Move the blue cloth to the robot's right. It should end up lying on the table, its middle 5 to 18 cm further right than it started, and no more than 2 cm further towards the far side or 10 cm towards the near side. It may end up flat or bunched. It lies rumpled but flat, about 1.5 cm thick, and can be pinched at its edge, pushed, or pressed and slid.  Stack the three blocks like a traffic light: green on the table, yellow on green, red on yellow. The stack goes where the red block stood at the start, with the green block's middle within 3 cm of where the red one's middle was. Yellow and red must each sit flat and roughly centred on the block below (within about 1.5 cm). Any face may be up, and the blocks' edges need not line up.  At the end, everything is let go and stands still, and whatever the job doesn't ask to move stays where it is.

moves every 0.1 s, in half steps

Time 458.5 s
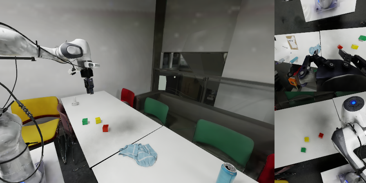C519 R424569425513598483443522579087e337508346

R500520513504508502500
R501542525505514503500
R503582550509522504500
R504616571510524502500
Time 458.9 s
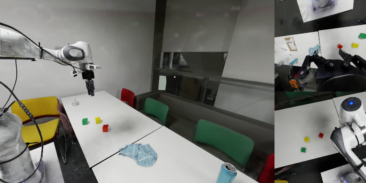C519 R425575429512598484448520583087e340508348

R505642587511526505500
R504654593511528505500
R505658596511528505500
R505656596511528505500
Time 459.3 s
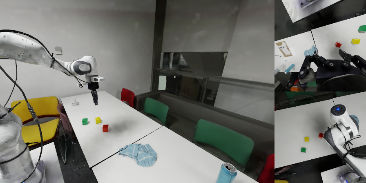C519 R426597442508599487458515589087e349507357

R505654596511528505500
R504654597513530506500
R506652598513530506500
R506652598513528506500
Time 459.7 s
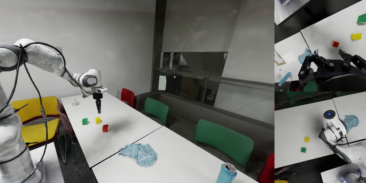C519 R426620455505600492470509595087e361508370

R508652599511528505500
R511650603511528505500
R514648602510528502500
R514648600510528502500
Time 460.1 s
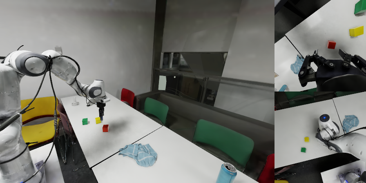C519 R426643468501600497483503598087e375515383

R513636584508524502500
R514622569506520501500
R515594547504512500500
R515570534503508499500
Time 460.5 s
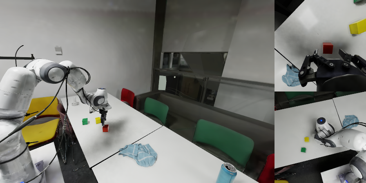C519 R426662477499600499491500600087e385524394

R515538520
R513514515
R511500510
R508494506
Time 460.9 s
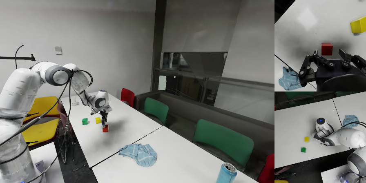C519 R427666478498600500492500600087e388527396

R506494505
R505496503
R504496502
hold
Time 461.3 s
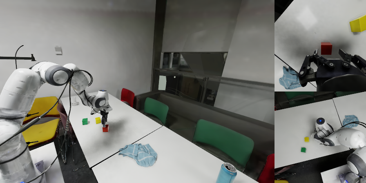C519 R428665479499600500493500600087e387527397

hold
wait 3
R502504496
R502510496
R504512495
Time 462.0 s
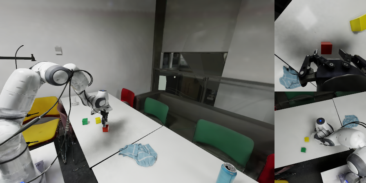C519 R429665479500600500493500600087e387527397

R502518496
R502524496
R499526497
R499530497
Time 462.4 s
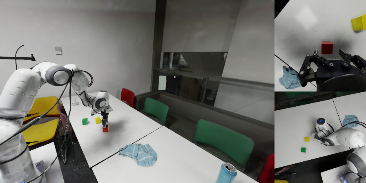C519 R429667479500600500493500600087e388528397

R498530499
R498528499
R498528499
R497528501
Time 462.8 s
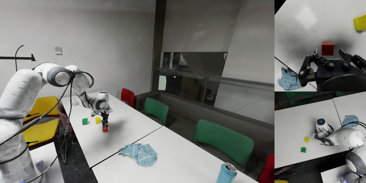C519 R429669478500600500493500600087e389529398

R497528501
R497528501
R499530502
R499528502
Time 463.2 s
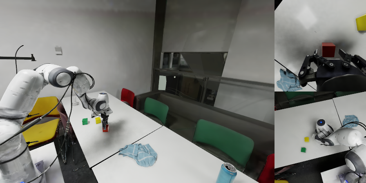C519 R429672478500600500493500600087e389530399

R499522502
R500516504
R500512504
R500510504
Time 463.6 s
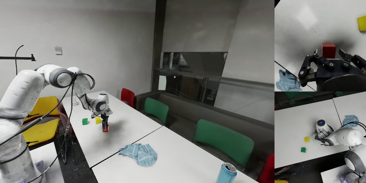C519 R429673478500600500493500600087e390531400

R500510504
R500510504
R500508504
R501506503
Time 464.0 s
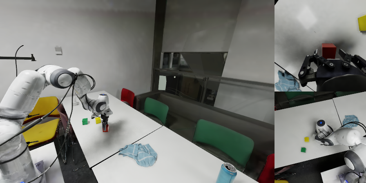C519 R429674478500600500493500600087e390532400

hold
hold
hold
hold
hold
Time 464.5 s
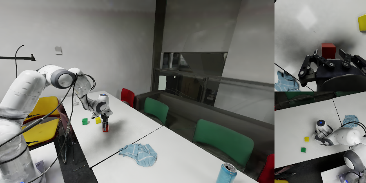C519 R429675479500600500493500600087e390532400

R501498498500502500460
R501498498500502500460
R501498498500502500460
R498498499500500500460
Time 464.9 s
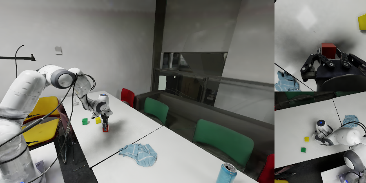C519 R429675478500600500494500600062e390532400

R498498499500500500460
R498498499500500500460
R498498499500500500460
R498498499500500500460
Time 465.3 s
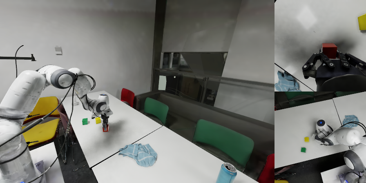C519 R429675478500600500494500600050e390532400

R498498499500500500460
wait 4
R496478498
R494458499
R464438496
R432424490
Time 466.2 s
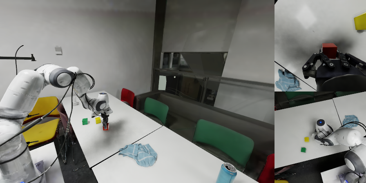C519 R429671480501600502493499600050e388530399

R394442481
R369464473
R375492469
R390508470
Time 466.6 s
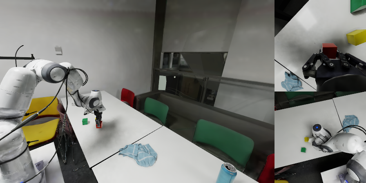C519 R412666479501600500493500600050e381524397

R433526479
R468536485
R490542489
R503546495
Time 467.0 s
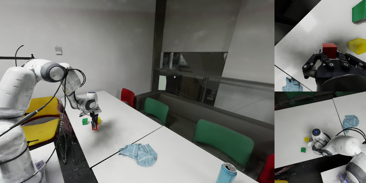C519 R405670477500600500494500600050e379524398

R505544498
R504542502
R501530503
R502518505
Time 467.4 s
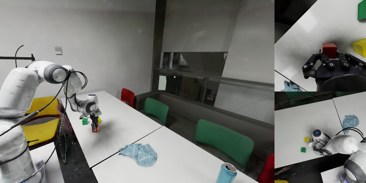C519 R405675476500600500494500600050e381526400

R503510508
R503510508
R504510506
R504510506
R504510506
R504510506
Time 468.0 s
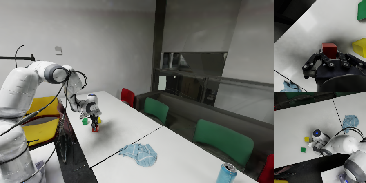C519 R405675476500600500494500600050e381526400

R502510505
R501510503
R500510500
R498510499
R498510499
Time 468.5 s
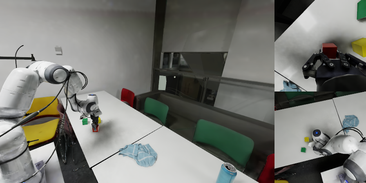C519 R406675477500600500494500600050e381527400

R498510499499500502524
R498508499499500502524
R498510499499500502524
R498506499500500500519
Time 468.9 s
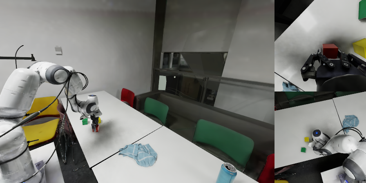C519 R405677477500600500494500600068e382528401

R500496500500500500510
R502488501
R502486501
R499486497
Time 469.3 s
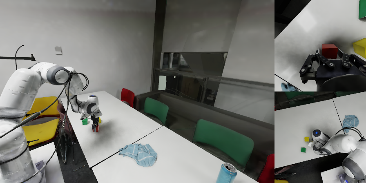C519 R406677478500600501494499600074e382528402

R498488495
R497490492
R497492492
R495494491
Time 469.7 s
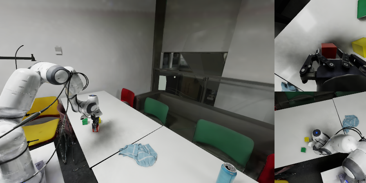C519 R406676478500600501494499600074e382528401

R494496488
R495472491498500499513
R496448494498500499513
R483408507500498500512
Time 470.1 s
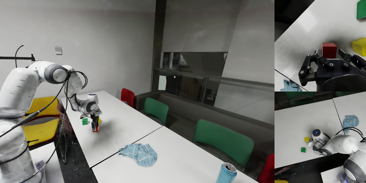C519 R406673477501600500494500600086e380526399

R468374520
R429378546501490503500
R400392565501484503500
R375432586501480503500
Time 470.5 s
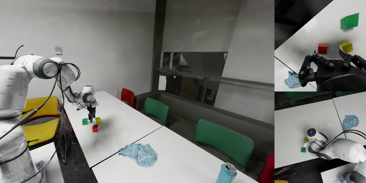C519 R399657482502600500490501599087e373519393

R362466603500480504500
R363504610500480504500
R372530614500482504500
R407568597500482504500
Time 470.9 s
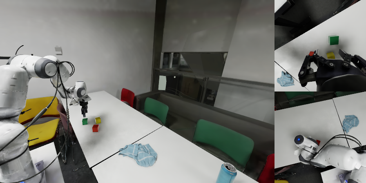C519 R374651496502600501477500597087e367520397

R437598581498482504500
R472604558498486504500
R493596548500490504500
R505568540503496504500
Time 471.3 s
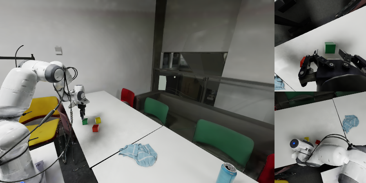C519 R367662501501600498469502595087e368527406

R509542537
R507524532
R505514531506498501500
R505514527506498501500
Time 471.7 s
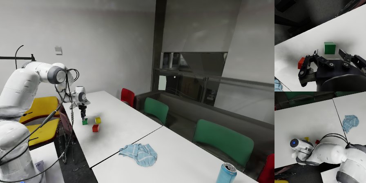C519 R368664502501600498469502595087e369529408

R504516524
R504516520
R502514514
R502510510
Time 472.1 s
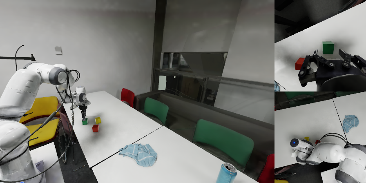C519 R368666504500600500469500595087e370531410

R500504504
hold
R500496500
R501496498
R499496497
R500496496
R500496496
R500496496
R500496496
R500496496
R500496496
R500496496
R500496496
R500498496
R500498496
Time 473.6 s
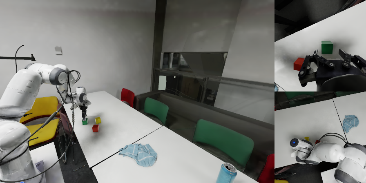C519 R368666506500600501468499595087e370532410

R500498496
R501500494
R500500496
R500506496
R498512499
R500512500
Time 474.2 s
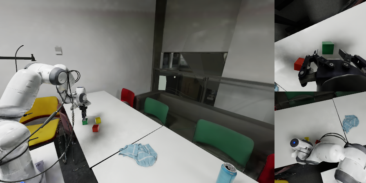C519 R368667505500600500468500595087e370531410

R498516504
R497520505
R497520507
R498524510
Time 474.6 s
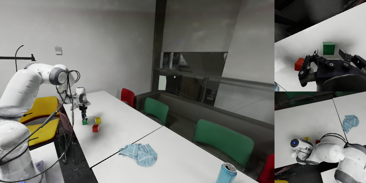C519 R368667504501600499468501595087e370531410

R497528512
R498528513
R498532514
R498534514
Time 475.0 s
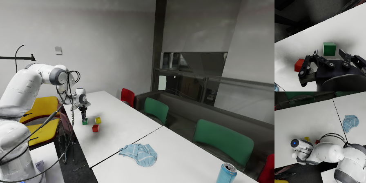C519 R368669503500600499468501595087e370532411

R497532516
R499532517
R499534517
R498530519
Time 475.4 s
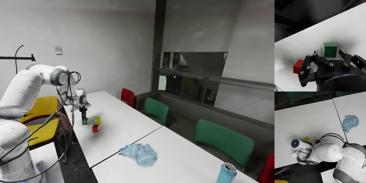C519 R368671503500600499468501595087e370533412

R498526519
R498520519
R498518519
R499516520
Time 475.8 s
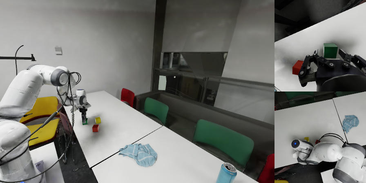C519 R368673503500600499467501595087e370534412

R499516517
R499512515
R499508511
R499502506
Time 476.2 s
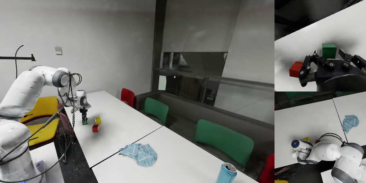C519 R368675505500600500468500595087e371536414

hold
R500496500
R501496498
R502496496
R500498496
R500498496
R500498496
R500498496
R500498496
R500498496
R500498496
R500498496
R500498496
R500498496
R500498496
R500498496
R500496496
R502496496
R501496498
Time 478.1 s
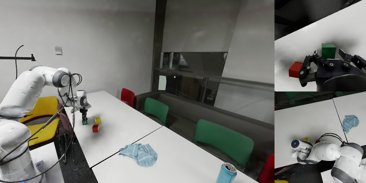C519 R367675505500600500468500595087e371536414

R501496498500500500460
R501498498500500500460
R501500498500500500460
R501500498500500500460
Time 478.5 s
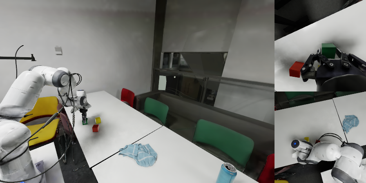C519 R367674505500600500468500595062e371535414

R500500500500500500460
R500500500500500500460
R500500500500500500460
R500502500499500502460
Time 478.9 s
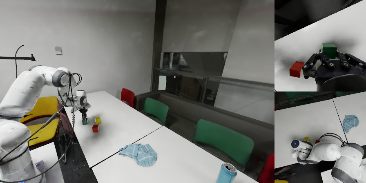C519 R368674505500600500468500595050e371535414

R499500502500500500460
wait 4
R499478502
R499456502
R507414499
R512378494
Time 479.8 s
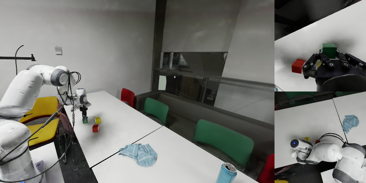C519 R369668506502600500469500595050e370532411

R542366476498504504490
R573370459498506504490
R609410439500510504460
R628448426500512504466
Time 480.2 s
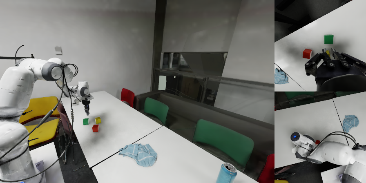C519 R381650502502600500474500596023e370524401

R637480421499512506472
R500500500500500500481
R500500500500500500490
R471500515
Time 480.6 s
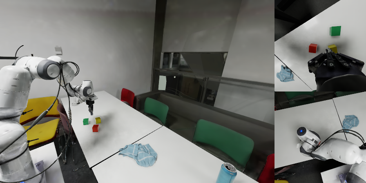C519 R390648496503600499477501597000e371521397

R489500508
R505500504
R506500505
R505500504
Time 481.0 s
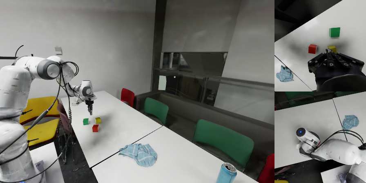C519 R389648497503600499477501597000e371521397

R505500504
R504500506
R502500505
R500500504
R499500506
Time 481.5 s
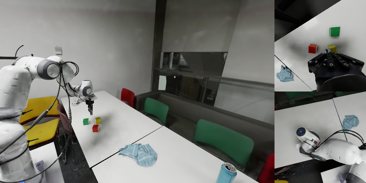C519 R390648497503600500477501597000e371521397

R498502504
R498502504
R498504504
R496504503
R477512511499498502540
R455520521501496503540
R423540536501494503540
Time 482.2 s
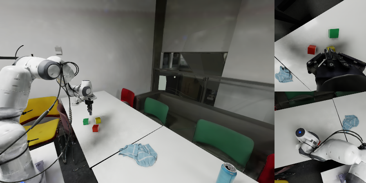C519 R387649498502600500476501597015e371522398

R399558549501494503540
R403578551501494503540
R418592547504496502540
R454588536504496502540
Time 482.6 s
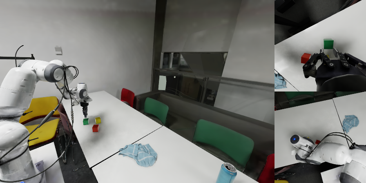C519 R372658503500600499472501596049e370527405

R481578526502498501540
R499550520503500499533
R507526517504500497525
R507510514504500497516
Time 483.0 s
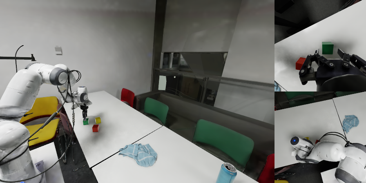C519 R370666505498600499471501596084e371531410

R506504512504500497507
R505502509
R504504506
R502506505
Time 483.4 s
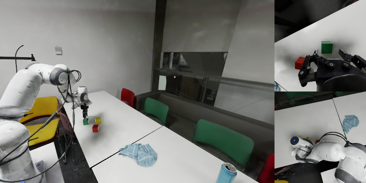C519 R370666505499600499471500596087e371532410

R501504503
R499504502
hold
hold
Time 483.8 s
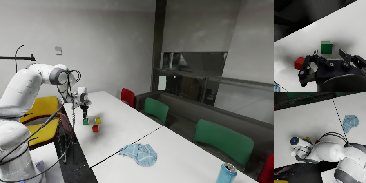C519 R370666506500600500471500596087e371532411

hold
R501506498
R500512496
R500512496
R498516495500502500500
R498518495
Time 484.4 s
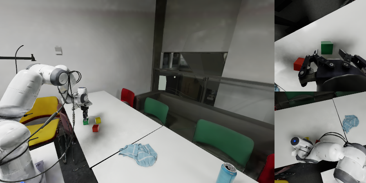C519 R371668506500600500472500596087e371533411

R496514494
R496516494
R498516495
R498514495
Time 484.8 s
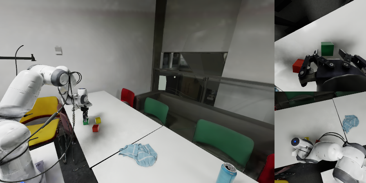C519 R370671506500600500472500596087e371534412

R498516495
R498516495
R500514496
R499514497
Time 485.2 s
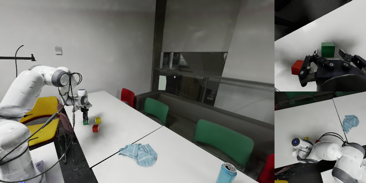C519 R370673505500600500472500596087e371535413

R499516497
R499514497
R499510497
R498504499
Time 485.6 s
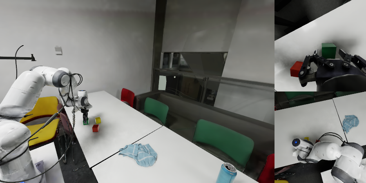C519 R370675505500600500472500596087e371536414

hold
hold
hold
R500498500501500498460
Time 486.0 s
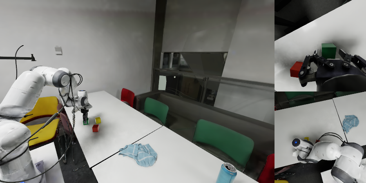C519 R370675505500600500472500596087e371536414

R500498500501500498460
R501498498500500500460
R501498498500500500460
R501498498500500500460
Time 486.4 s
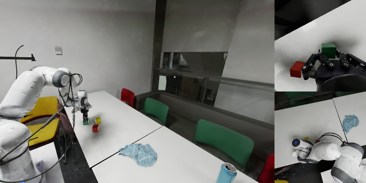C519 R370675505500600500472500596053e371536414

R501498498500500500460
R501498498500500500460
R501498498500500500460
R501498498500500500460
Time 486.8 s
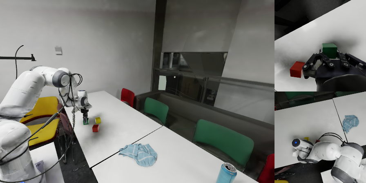C519 R370675505500600501472500596050e371535414

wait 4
R501476498
R499452497
R502408496
R501370489
R525352470495502502490
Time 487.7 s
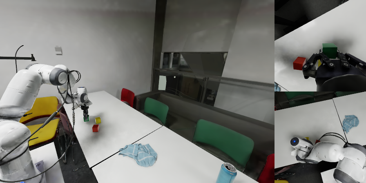C519 R372664507502600502473498596050e370531410

R549346453495504502490
R589386429496508505490
R617428416496510505490
R633472406496510505490
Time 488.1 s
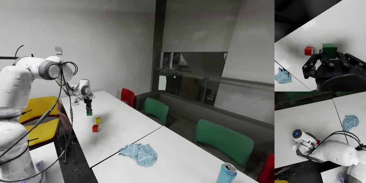C519 R387646501503600502479498598050e370522398

R638498406496510505490
R638508411497510505490
R634506420499510506490
R632516428500510504490
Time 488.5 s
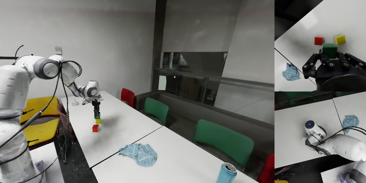C519 R411647488502600499487501599050e375520393

R629526433502510505490
R603562447502510505490
R578596462502510505490
R538616485502506505490
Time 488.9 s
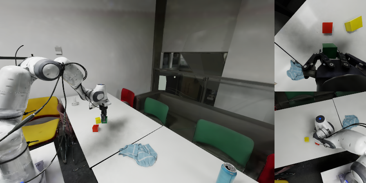C519 R429654477502600499494501600050e381522392

R513624502
R499606511
R498586513
R500564513
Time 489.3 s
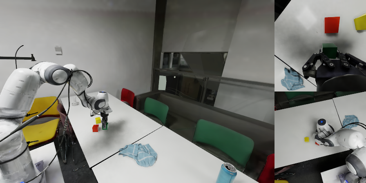C519 R429669476500600500495500600050e386528398

R504552515
R504542515
R506538516
R504528515
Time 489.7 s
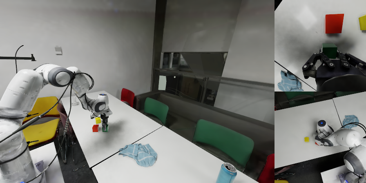C519 R429674476500600500495500600050e388530400

R504520515
R504514515
R505512513
R503512512
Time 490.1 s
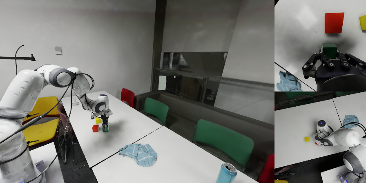C519 R429675477500600500495500600050e388531401

R502512510
R501510507
R500508504
R500508500
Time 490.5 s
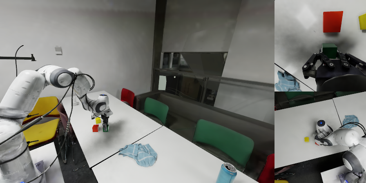C519 R430675478501600500494500600050e389532401

R498508499
R499508497
R497508496
R497508496499500502524
R497508496499500502524
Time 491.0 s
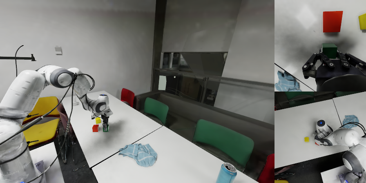C519 R430675478501600500494500600053e389532402

R497508496499500502524
R498506499500500500519
R502498501500500500510
R503492504
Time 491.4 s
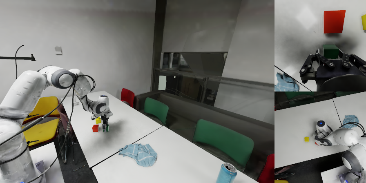C519 R429677478500600500494500600074e389533402

R504490502
R500490500
R499492497
R498494495
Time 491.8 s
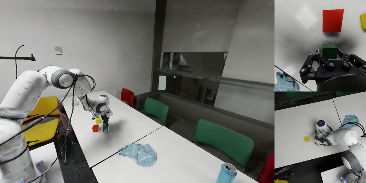C519 R430677479500600500494500600074e389533402

R498494495
R498494495
R498494495
R496470494500500500513
R496446494500500500513
R489402499500498500512
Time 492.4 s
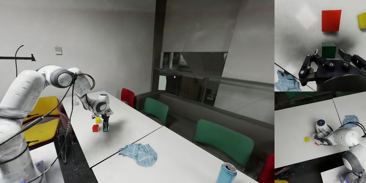C519 R430675479501600501494499600085e389532402

R478366505499494502500
R444366538498484504500
R414378565500474504500
R387424597500466504500
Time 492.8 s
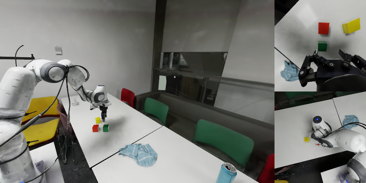C519 R424653486503600500487500599087e381524396

R375466618499462506500
R378514626499460506500
R391544627497458505500
R425582606498458504500
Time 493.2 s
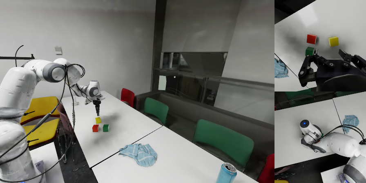C519 R406649500502600501470500595087e377525400

R451606583498460504500
R480604555498468504500
R498592541500476504500
R504562533503484504500
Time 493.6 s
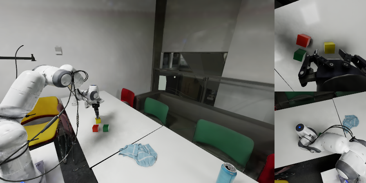C519 R399663508502600499454502589087e379534410

R507536528503490504500
R504518524504494502500
R504510520504494502500
R503510517504496502500
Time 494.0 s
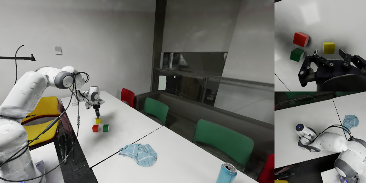C519 R400665509501600499453502588087e380537411

R500512513
R500512513
R499512511
R498508508
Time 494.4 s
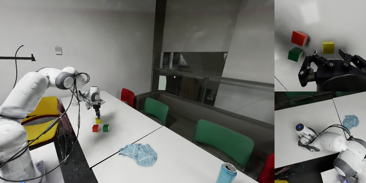C519 R400666511501600500451501587087e380538412

R498504504
hold
hold
R499496497
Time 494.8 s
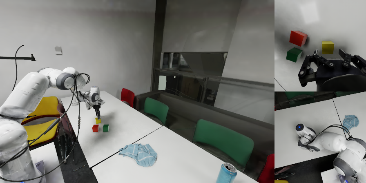C519 R400667511501600500451500587087e381538413

R499496497
R499498497
R499498497
R499498497
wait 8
R499504497
R498510499
R498510499
R498516499
R497522501
R497522501
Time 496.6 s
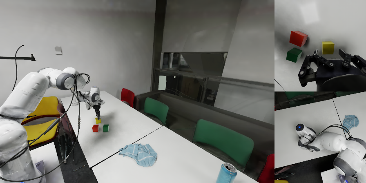C519 R400667511500600500451500587087e381539413

R496526503
R497528505
R499526506
R499528506
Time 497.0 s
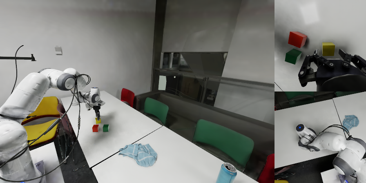C519 R399669511500600500451500587087e381539413

R501530507
R501526507
R504528506
R504528506
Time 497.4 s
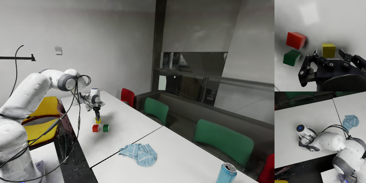C519 R399672510499600500451500587087e381540414

R505526507
R505522507
R507518508
R507514508
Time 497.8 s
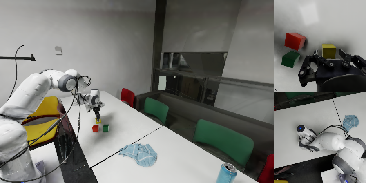C519 R399673510499600500451499587087e382541414

R507512508
R507512508
R505508507
R503506508
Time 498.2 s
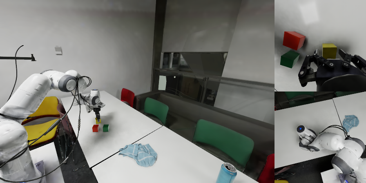C519 R399674511500600500451500587087e382542415

R502502505
hold
hold
hold
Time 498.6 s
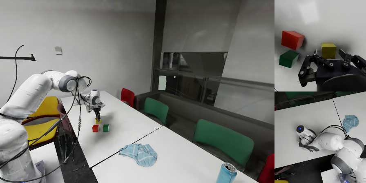C519 R400675512501600501451500587087e381543416

hold
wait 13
R499498497499498502460
R499498497499498502460
R499498497499498502460
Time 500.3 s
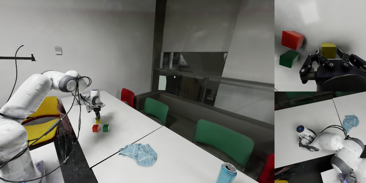C519 R400675512501600500451500587076e381543416

R499498497499498502460
R499498497500498500460
R498498499500498500460
R498498499500498500460
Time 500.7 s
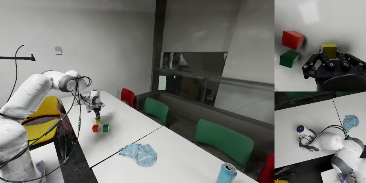C519 R400675511501600500451500587050e381543416

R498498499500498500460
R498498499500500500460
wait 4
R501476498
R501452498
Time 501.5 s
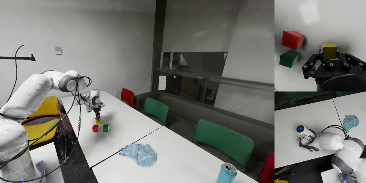C519 R400674512501600500451500587050e381542415

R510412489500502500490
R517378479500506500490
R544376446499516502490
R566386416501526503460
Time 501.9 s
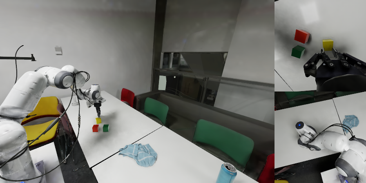C519 R404659509502600500455501589033e381535409

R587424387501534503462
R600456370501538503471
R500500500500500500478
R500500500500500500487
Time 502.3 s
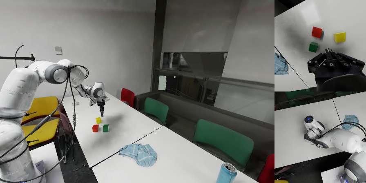C519 R416651496501600499465502594002e381526400

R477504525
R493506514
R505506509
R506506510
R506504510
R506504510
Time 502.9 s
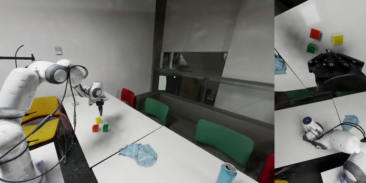C519 R414651498502600499463502593000e380527401

R504504511
R501504512
R498504513
R498504510
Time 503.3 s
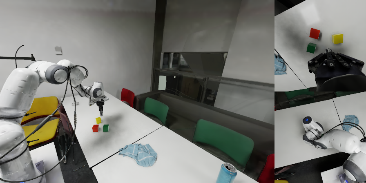C519 R414651498501600499465502593000e380527401

R498502508
hold
hold
hold
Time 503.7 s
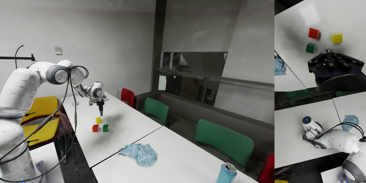C519 R414652499501600499465501594000e380528402

hold
hold
R485506513500494500540
R468510529502490501540
R447528555502484501540
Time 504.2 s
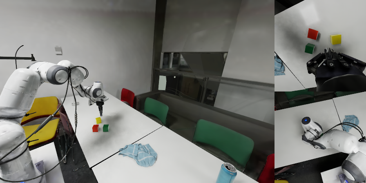C519 R412652501501600499463501593015e380529403

R432544574502482501540
R439564573502480501540
R451578565502480501540
R478576547502484501540
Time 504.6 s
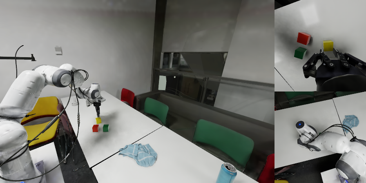C519 R401660510499600499456501590050e379534410

R496566531503486499540
R508540521503490499533
R510518516505490498524
R509502513505492498515
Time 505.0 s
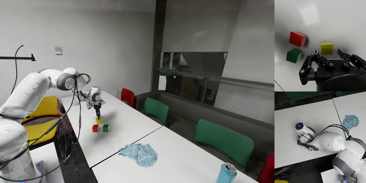C519 R400667512499600499454501589084e380540414

R509496509504492497507
R508496506504494497500
R506498505504494497500
R505500503503494499500
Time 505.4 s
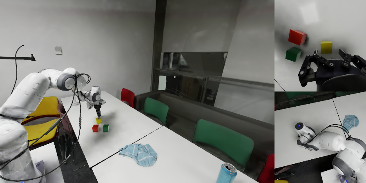C519 R401667513500600500452500588087e381540414

hold
hold
hold
R496504498
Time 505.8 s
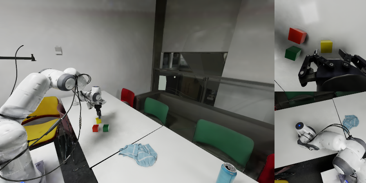C519 R402667513500600500451500587087e381540413

R496502498
hold
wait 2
R498504495
R497510492
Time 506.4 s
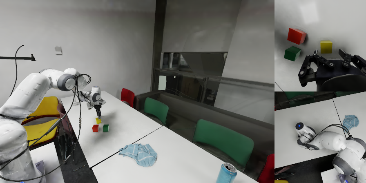C519 R401667513499600500451499587087e381540414

R497510492
R497512492499500497500
R498514490
R499512493
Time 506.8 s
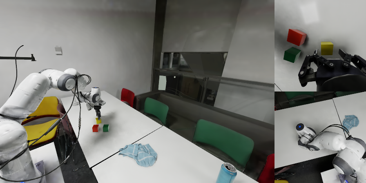C519 R400669512500600500450500586087e381540414

R499514493
R500514496
R500512496
R502514496
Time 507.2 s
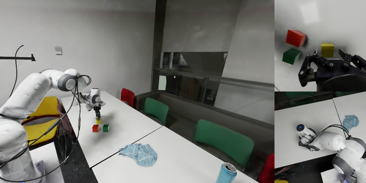C519 R400671511499600500449499586087e382541414

R504516497
R503514499
R504516500
R504518500
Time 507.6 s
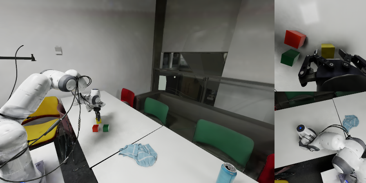C519 R399673511499600500449499586087e382541414

R506516501
R506510501
R506506501
R506502501
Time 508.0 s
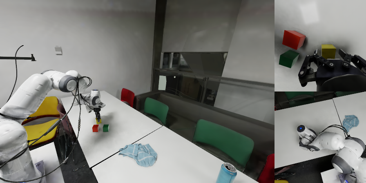C519 R399674511499600500449499586087e382542415

R506500501
R506500501
R505500503
hold
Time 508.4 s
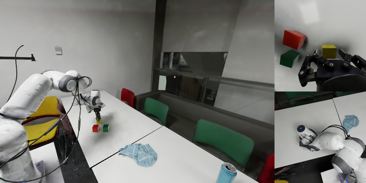C519 R400675510500600500450500587087e382542415

hold
R501498503
hold
hold
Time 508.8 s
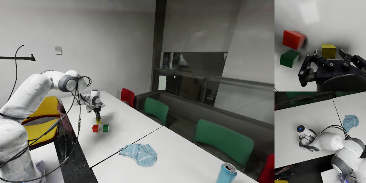C519 R400675511501600500451500587087e381542415

hold
hold
R500500500500498500460
R500500500500498500460
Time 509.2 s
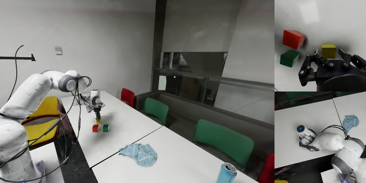C519 R400675511501600500451500587080e381542415

R498500499499498502460
R498500499499498502460
R498500499499498502460
R498500499499498502460
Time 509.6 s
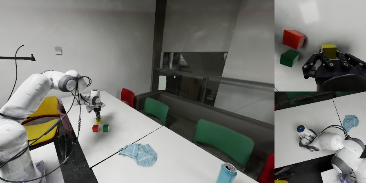C519 R400675511501600500451500587050e381542415

R498500499499498502460
R498500499499498502460
R498500499499498502460
hold
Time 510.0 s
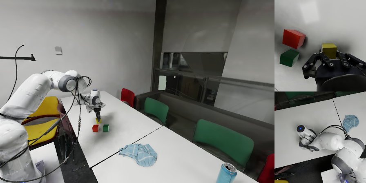C519 R400674511501600500450500587050e381542415

hold
hold
hold
hold
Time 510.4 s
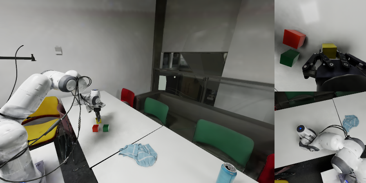C519 R400674511501600500449500586050e382542415

hold
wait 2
R500478500
R500456500
R507416490500504500490
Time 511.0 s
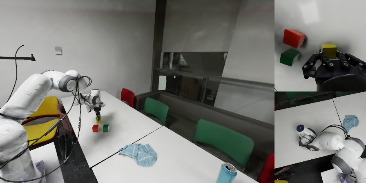C519 R400674511500600500450500586050e382542415

R516380476500506500490
R541370442499518497490
R563374410499528497490
R584410376499534497490
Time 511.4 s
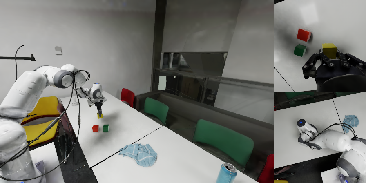C519 R407656508499600500457499590050e381533407

R596442355499540497490
R596476349499542497490
R591494355499544497490
R569520384502544496490
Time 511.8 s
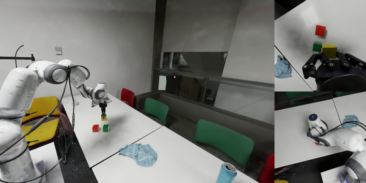C519 R424653489498600498475501597050e383526398

R550536409504544495490
R525542443504536495490
R507542466504528495490
R499526484504518495490
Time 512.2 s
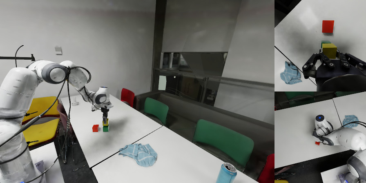C519 R429658480498600498489502599050e384525396

R498514495504512495490
R499504497504508495490
R501500498504508495490
R501500498504508495490
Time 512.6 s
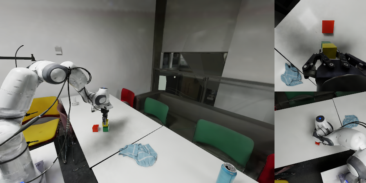C519 R429660479498600498492501600050e385526396

R501500498504506495490
R499500497503504495490
R497498496
R497494496
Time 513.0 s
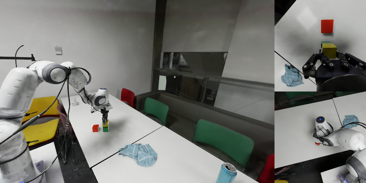C519 R429661480500600500494500600050e384526397

R500492496
R503490495
R502492496
R502496496
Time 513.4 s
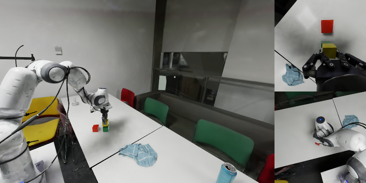C519 R429660479501600500494500600050e383525396

hold
hold
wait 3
R504510500
R506518501
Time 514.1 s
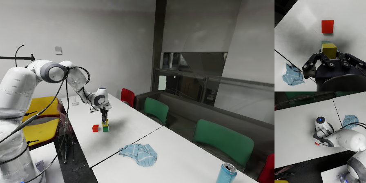C519 R429660479501600500494500600050e383525396

R506524501
R508528502
R509526504500500500524
R508522506502500501524
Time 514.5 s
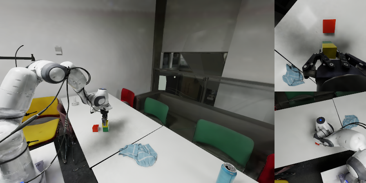C519 R429662478501600499494501600053e384525396

R507516508502500501524
R506512510502500501519
R506512510502500501510
R506512510
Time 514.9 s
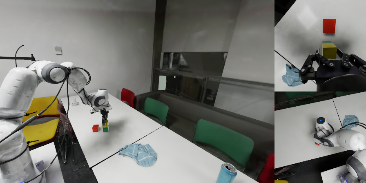C519 R429662478501600499494501600074e384526397

R506510510
R506508510
R505506507
R504502506
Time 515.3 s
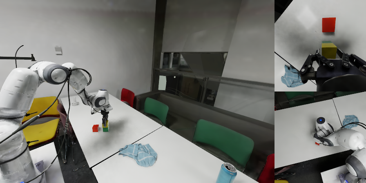C519 R430664479501600500494500600074e385526397

hold
hold
hold
R492476498500500500513
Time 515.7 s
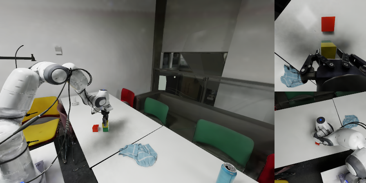C519 R430664479501600500494500600075e385527397

R488452497500500500513
R454430494500500500512
R417414487
R378444477498504499500
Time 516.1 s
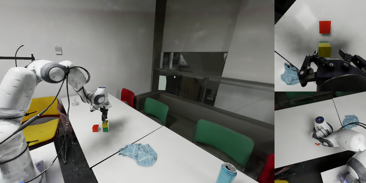C519 R426657482501600502493498600087e382524396

R351482469498508499500
R366528465498510499500
R396560466501510498500
R443564471502508496500
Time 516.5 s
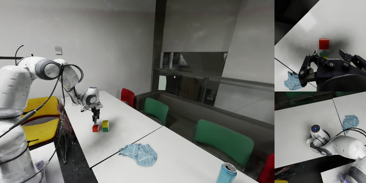C519 R407661480501600502495498600087e376521395

R476558475500508496500
R495536482500506496500
R502518490499506497500
R502506492
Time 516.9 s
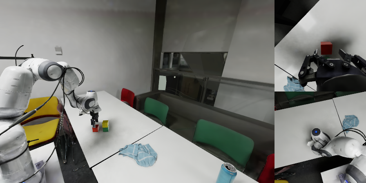C519 R405667478501600502496499600087e377523397

R501498494
R500498496
R500498496
R498498495
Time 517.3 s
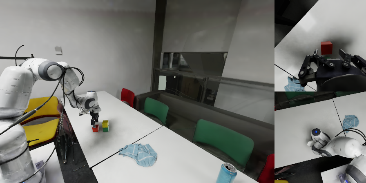C519 R406667478502600501497499600087e377523397

R498498495
R498498495
R498496495
R498496495
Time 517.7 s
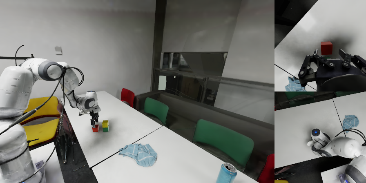C519 R405667478502600501498499600087e376523397

R500496496
R500496496
R499496497
R499496497
hold
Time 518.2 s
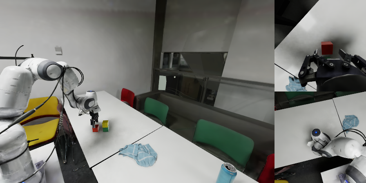C519 R405667478502600501498499600087e376522397

hold
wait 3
R501508503500496500500
R501514503499494502500
R501514503499494502500
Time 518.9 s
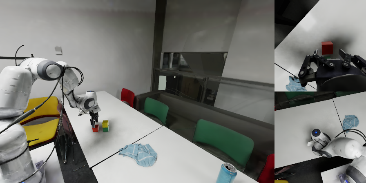C519 R405667477503600501498499600087e376522397

R500520504498492504500
R502526505497490505500
R502526505497492505500
R503528508497494505500
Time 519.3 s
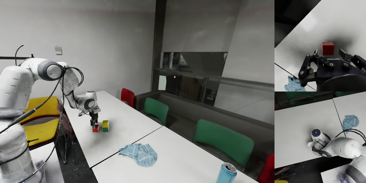C519 R405668477502600500495500600087e376523397

R504530511500494504500
R506526512500496504500
R507528514
R507530514
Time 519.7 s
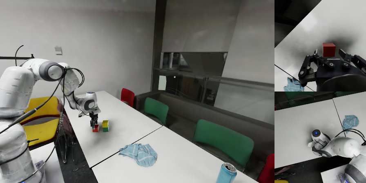C519 R404670476501600500495500600087e377523398

R508528515
R508530515
R510532516
R510528516
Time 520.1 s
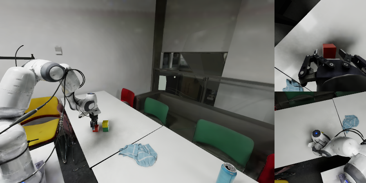C519 R404672476501600500495500600087e377525399

R511524514
R511520514
R511516514
R511514514
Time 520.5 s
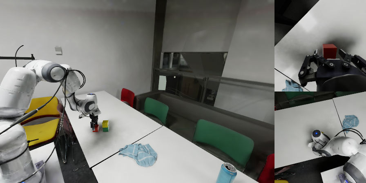C519 R404673476501600500495500600087e378525400

R508514515
R507514512
R505512509
R503508504
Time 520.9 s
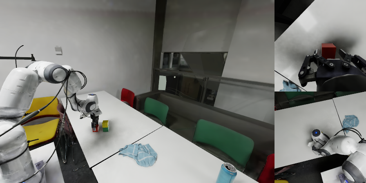C519 R405675478500600500494500600087e379527401

R501502503
hold
R496494500
R496494498
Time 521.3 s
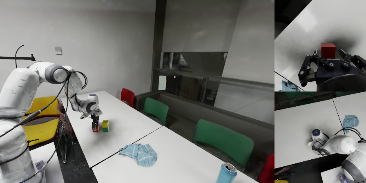C519 R406675478500600500493500600087e380527402

R495496497
R497496496
R497496496
R497496496
R498496495
R498496495
R500496496
R498496495
R498496495
R497496496
R497498496
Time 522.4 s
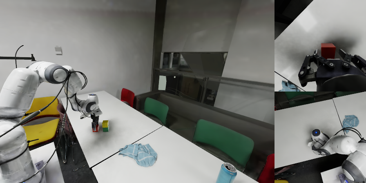C519 R406675478500600500493500600087e380527401

hold
hold
hold
R500500500500500500460
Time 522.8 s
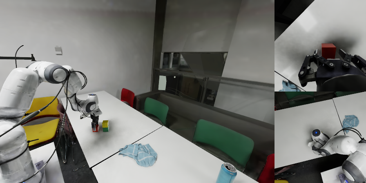C519 R405675478500600500493500600086e379527401

R500500500500500500460
R500500500500500500460
R500500500500500500460
R500500500500500500460
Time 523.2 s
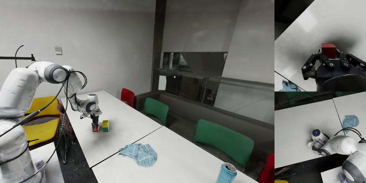C519 R405675478500600500493500600054e379527401

R500500500500500500460
R500500500500500500460
R500500500500500500460
R500500500500500500460
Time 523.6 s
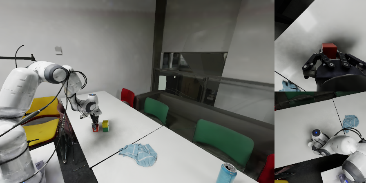C519 R405675478500600500493500600050e379526401

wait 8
R500478500
R500456500
R500412500
R499376497
R501344494
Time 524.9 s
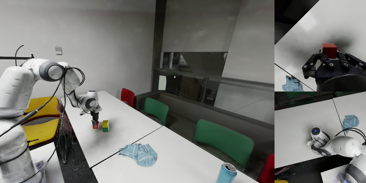C519 R406664479501600501494499600050e376522396

R502328492
R533338491499496502490
R564358495
R602420504
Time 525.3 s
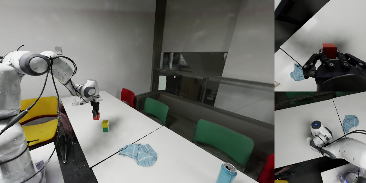C519 R411640478502600501493499600050e370514385

R628478515498494504490
R613538518498494504490
R593578524497494505490
R557588525497496505490
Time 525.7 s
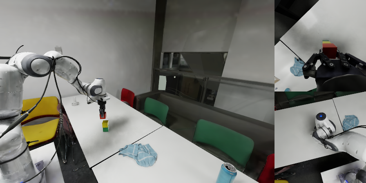C519 R426640477501600500492500600050e375516386

R536580531
R524554529
R520530527
R520514523504494497490
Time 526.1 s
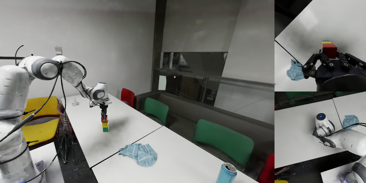C519 R428648478499600499492501600050e379520390

R518506522502494496490
R517506519
R516508517
R513510515
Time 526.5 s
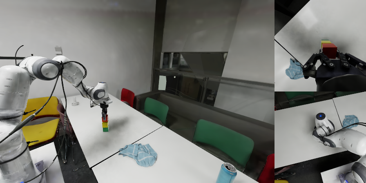C519 R429648479500600500491500600050e380520391

R508510511
R505508507
R503504504
hold
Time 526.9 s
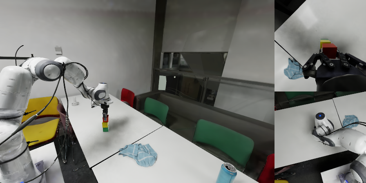C519 R430649480500600500490500599050e381521392

hold
R499496497
R499496497
R497498496
R497498496
R497498496
R497498496
R497498496
R497498496
R497498496
R497498496
R497498496
R499498497
R499498497
R496498489
R493498483
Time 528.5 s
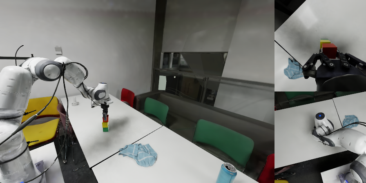C519 R430649481500600500490500599050e381521392

R492500480
R492504480
R495510487
R497514492
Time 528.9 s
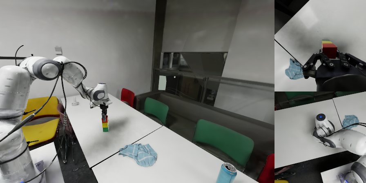C519 R429650478500600499490501599050e380520391

R502512496502502501524
R503508499502502501524
R502508501502502501524
R502506501502502501519
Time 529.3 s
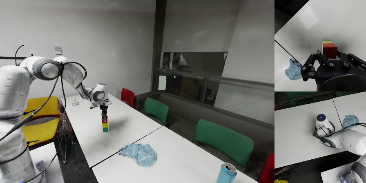C519 R429650477501600500490500599068e380520391

R501506503502502501510
R501504503
R501504503
R501504503
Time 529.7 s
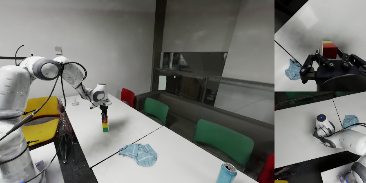C519 R429650477501600500490500599074e380520391

R501504503
R499504502
R499504502
R498504504
R498502504
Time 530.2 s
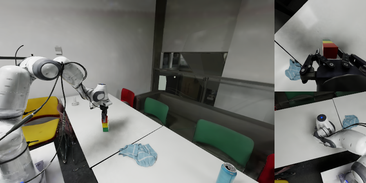C519 R429651477501600500490500600074e380520391

R498478504499500502513
R498454504499500502513
R505406498500498500512
R510364489
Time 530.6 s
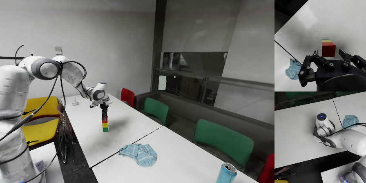C519 R430646478501600501492499600087e379519389

R544366454
R576388423497492501500
R605450397496482503500
R620504387496472503500
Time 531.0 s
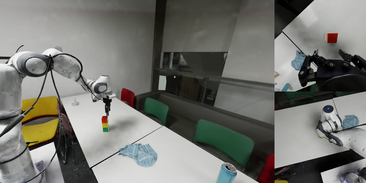C519 R442631469502600502488498599087e377515382

R624542384496466505465
R621558389496462505465
R623562401499462502467
R624562408499460502476
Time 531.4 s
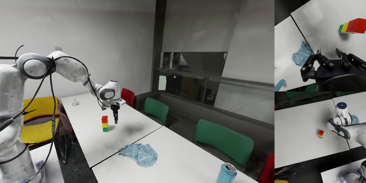C519 R461639450500600500472500596062e384517380

R627560410500460500486
R632558414500460500495
R636558414500460500500
R641558414500460500500
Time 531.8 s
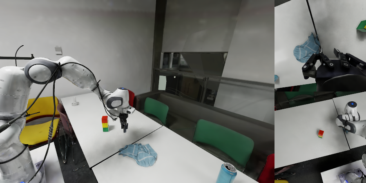C519 R480648434500600500456500590052e394522378

R642560415500460500500
R644560416500460500500
R640566420500462500500
R635570425500462500500
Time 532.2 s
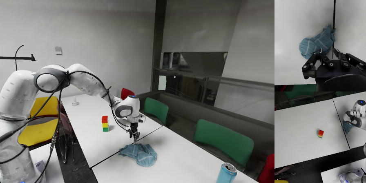C519 R499656419500600501441500581052e406530376

R611576444500472500500
R587580462500482500500
R555580486498488499500
R534578503498490499500
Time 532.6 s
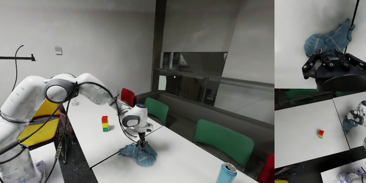C519 R509668411500600501436499577052e415540375

R523574509498492499500
R518568509498492499500
R517558506498492499500
R517550506496492498500
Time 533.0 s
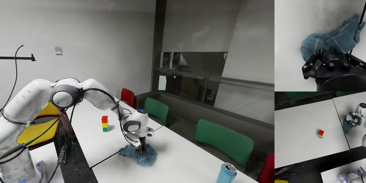C519 R510676412499600502435498576052e419545376

R513542504496494498500
R511540505496494498500
R509538504496494498500
R509538504496494498500
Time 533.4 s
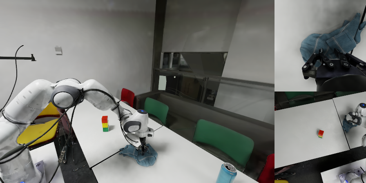C519 R511677412499600502435498576052e419546376

R509538504496494498500
R509538504496494498500
R509536504496494498500
R509536504496494498500
R519532483496494498500
R529528463496494498500
R545528433496494498500
R559530404496494498500
R565530387496494500500
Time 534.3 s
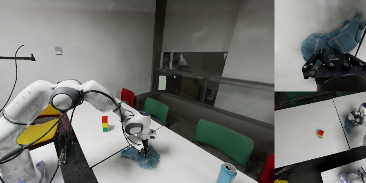C519 R516677405501600502435499576052e421547373

R564532380497494501500
R553532399496494503500
R540532417496492505500
R521532450495492506500
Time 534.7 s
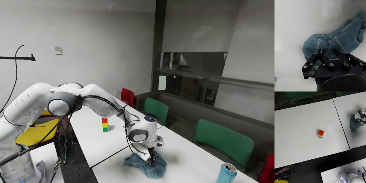C519 R524677391503600502435500576052e424550367

R510532474495492506500
R502530487495494506500
R498530490496494505500
R498530490496494505500
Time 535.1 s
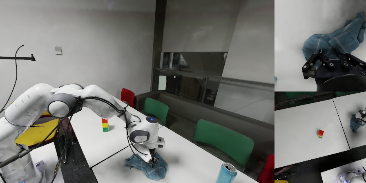C519 R525677389502600502435500576052e424551366

R498530490496494505500
R498528490496494505500
R498528490496494505500
R498506490496494505500
R498482490496494505500
R493440486496494505500
R488398483496494505500
R474370472496494505535
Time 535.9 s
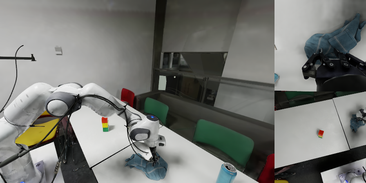C519 R526671388502600502435500576053e423548366

R460358463496494505535
R446380459496494505533
R438406459497494505524
R444444469497494505515
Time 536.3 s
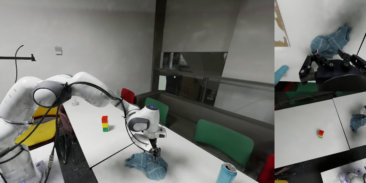C519 R524654384502600501435501576084e417538364

R454470480497494505507
R465486490497494505500
R474492494497494505500
R480492495498494504500
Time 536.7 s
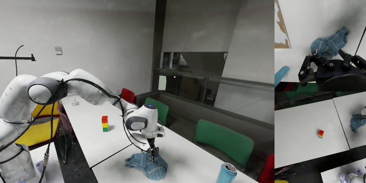C519 R521653382501600501435500576087e414535363

R482490496498494504500
R486488498
R488488497
R493492497
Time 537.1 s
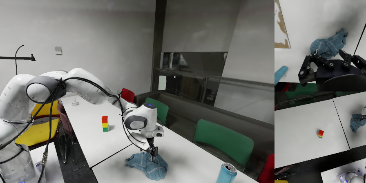C519 R519652382500600500433500574087e413534363

R496496498
hold
R503504499
R503504499
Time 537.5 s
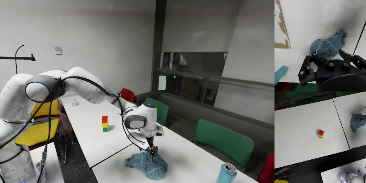C519 R518651382500600500433500574087e413533363

R504504500
R504502502
R504502502
R504502502
R504502502
R504502500
R504502500
R504502502
R504502502
R504502502
R504502502
R504502502
R504502502
R504502502
R504502502
R504502502
hold
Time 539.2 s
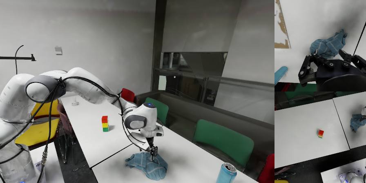C519 R519652382500600500433500574087e413534363

hold
hold
hold
hold
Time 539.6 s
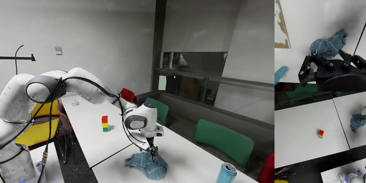C519 R519652382500600500433500574087e413534363

hold
hold
hold
hold
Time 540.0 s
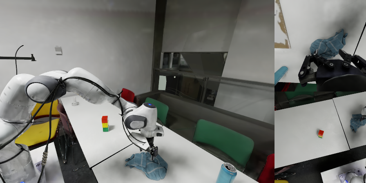C519 R519652382500600500433500574087e413534363

done
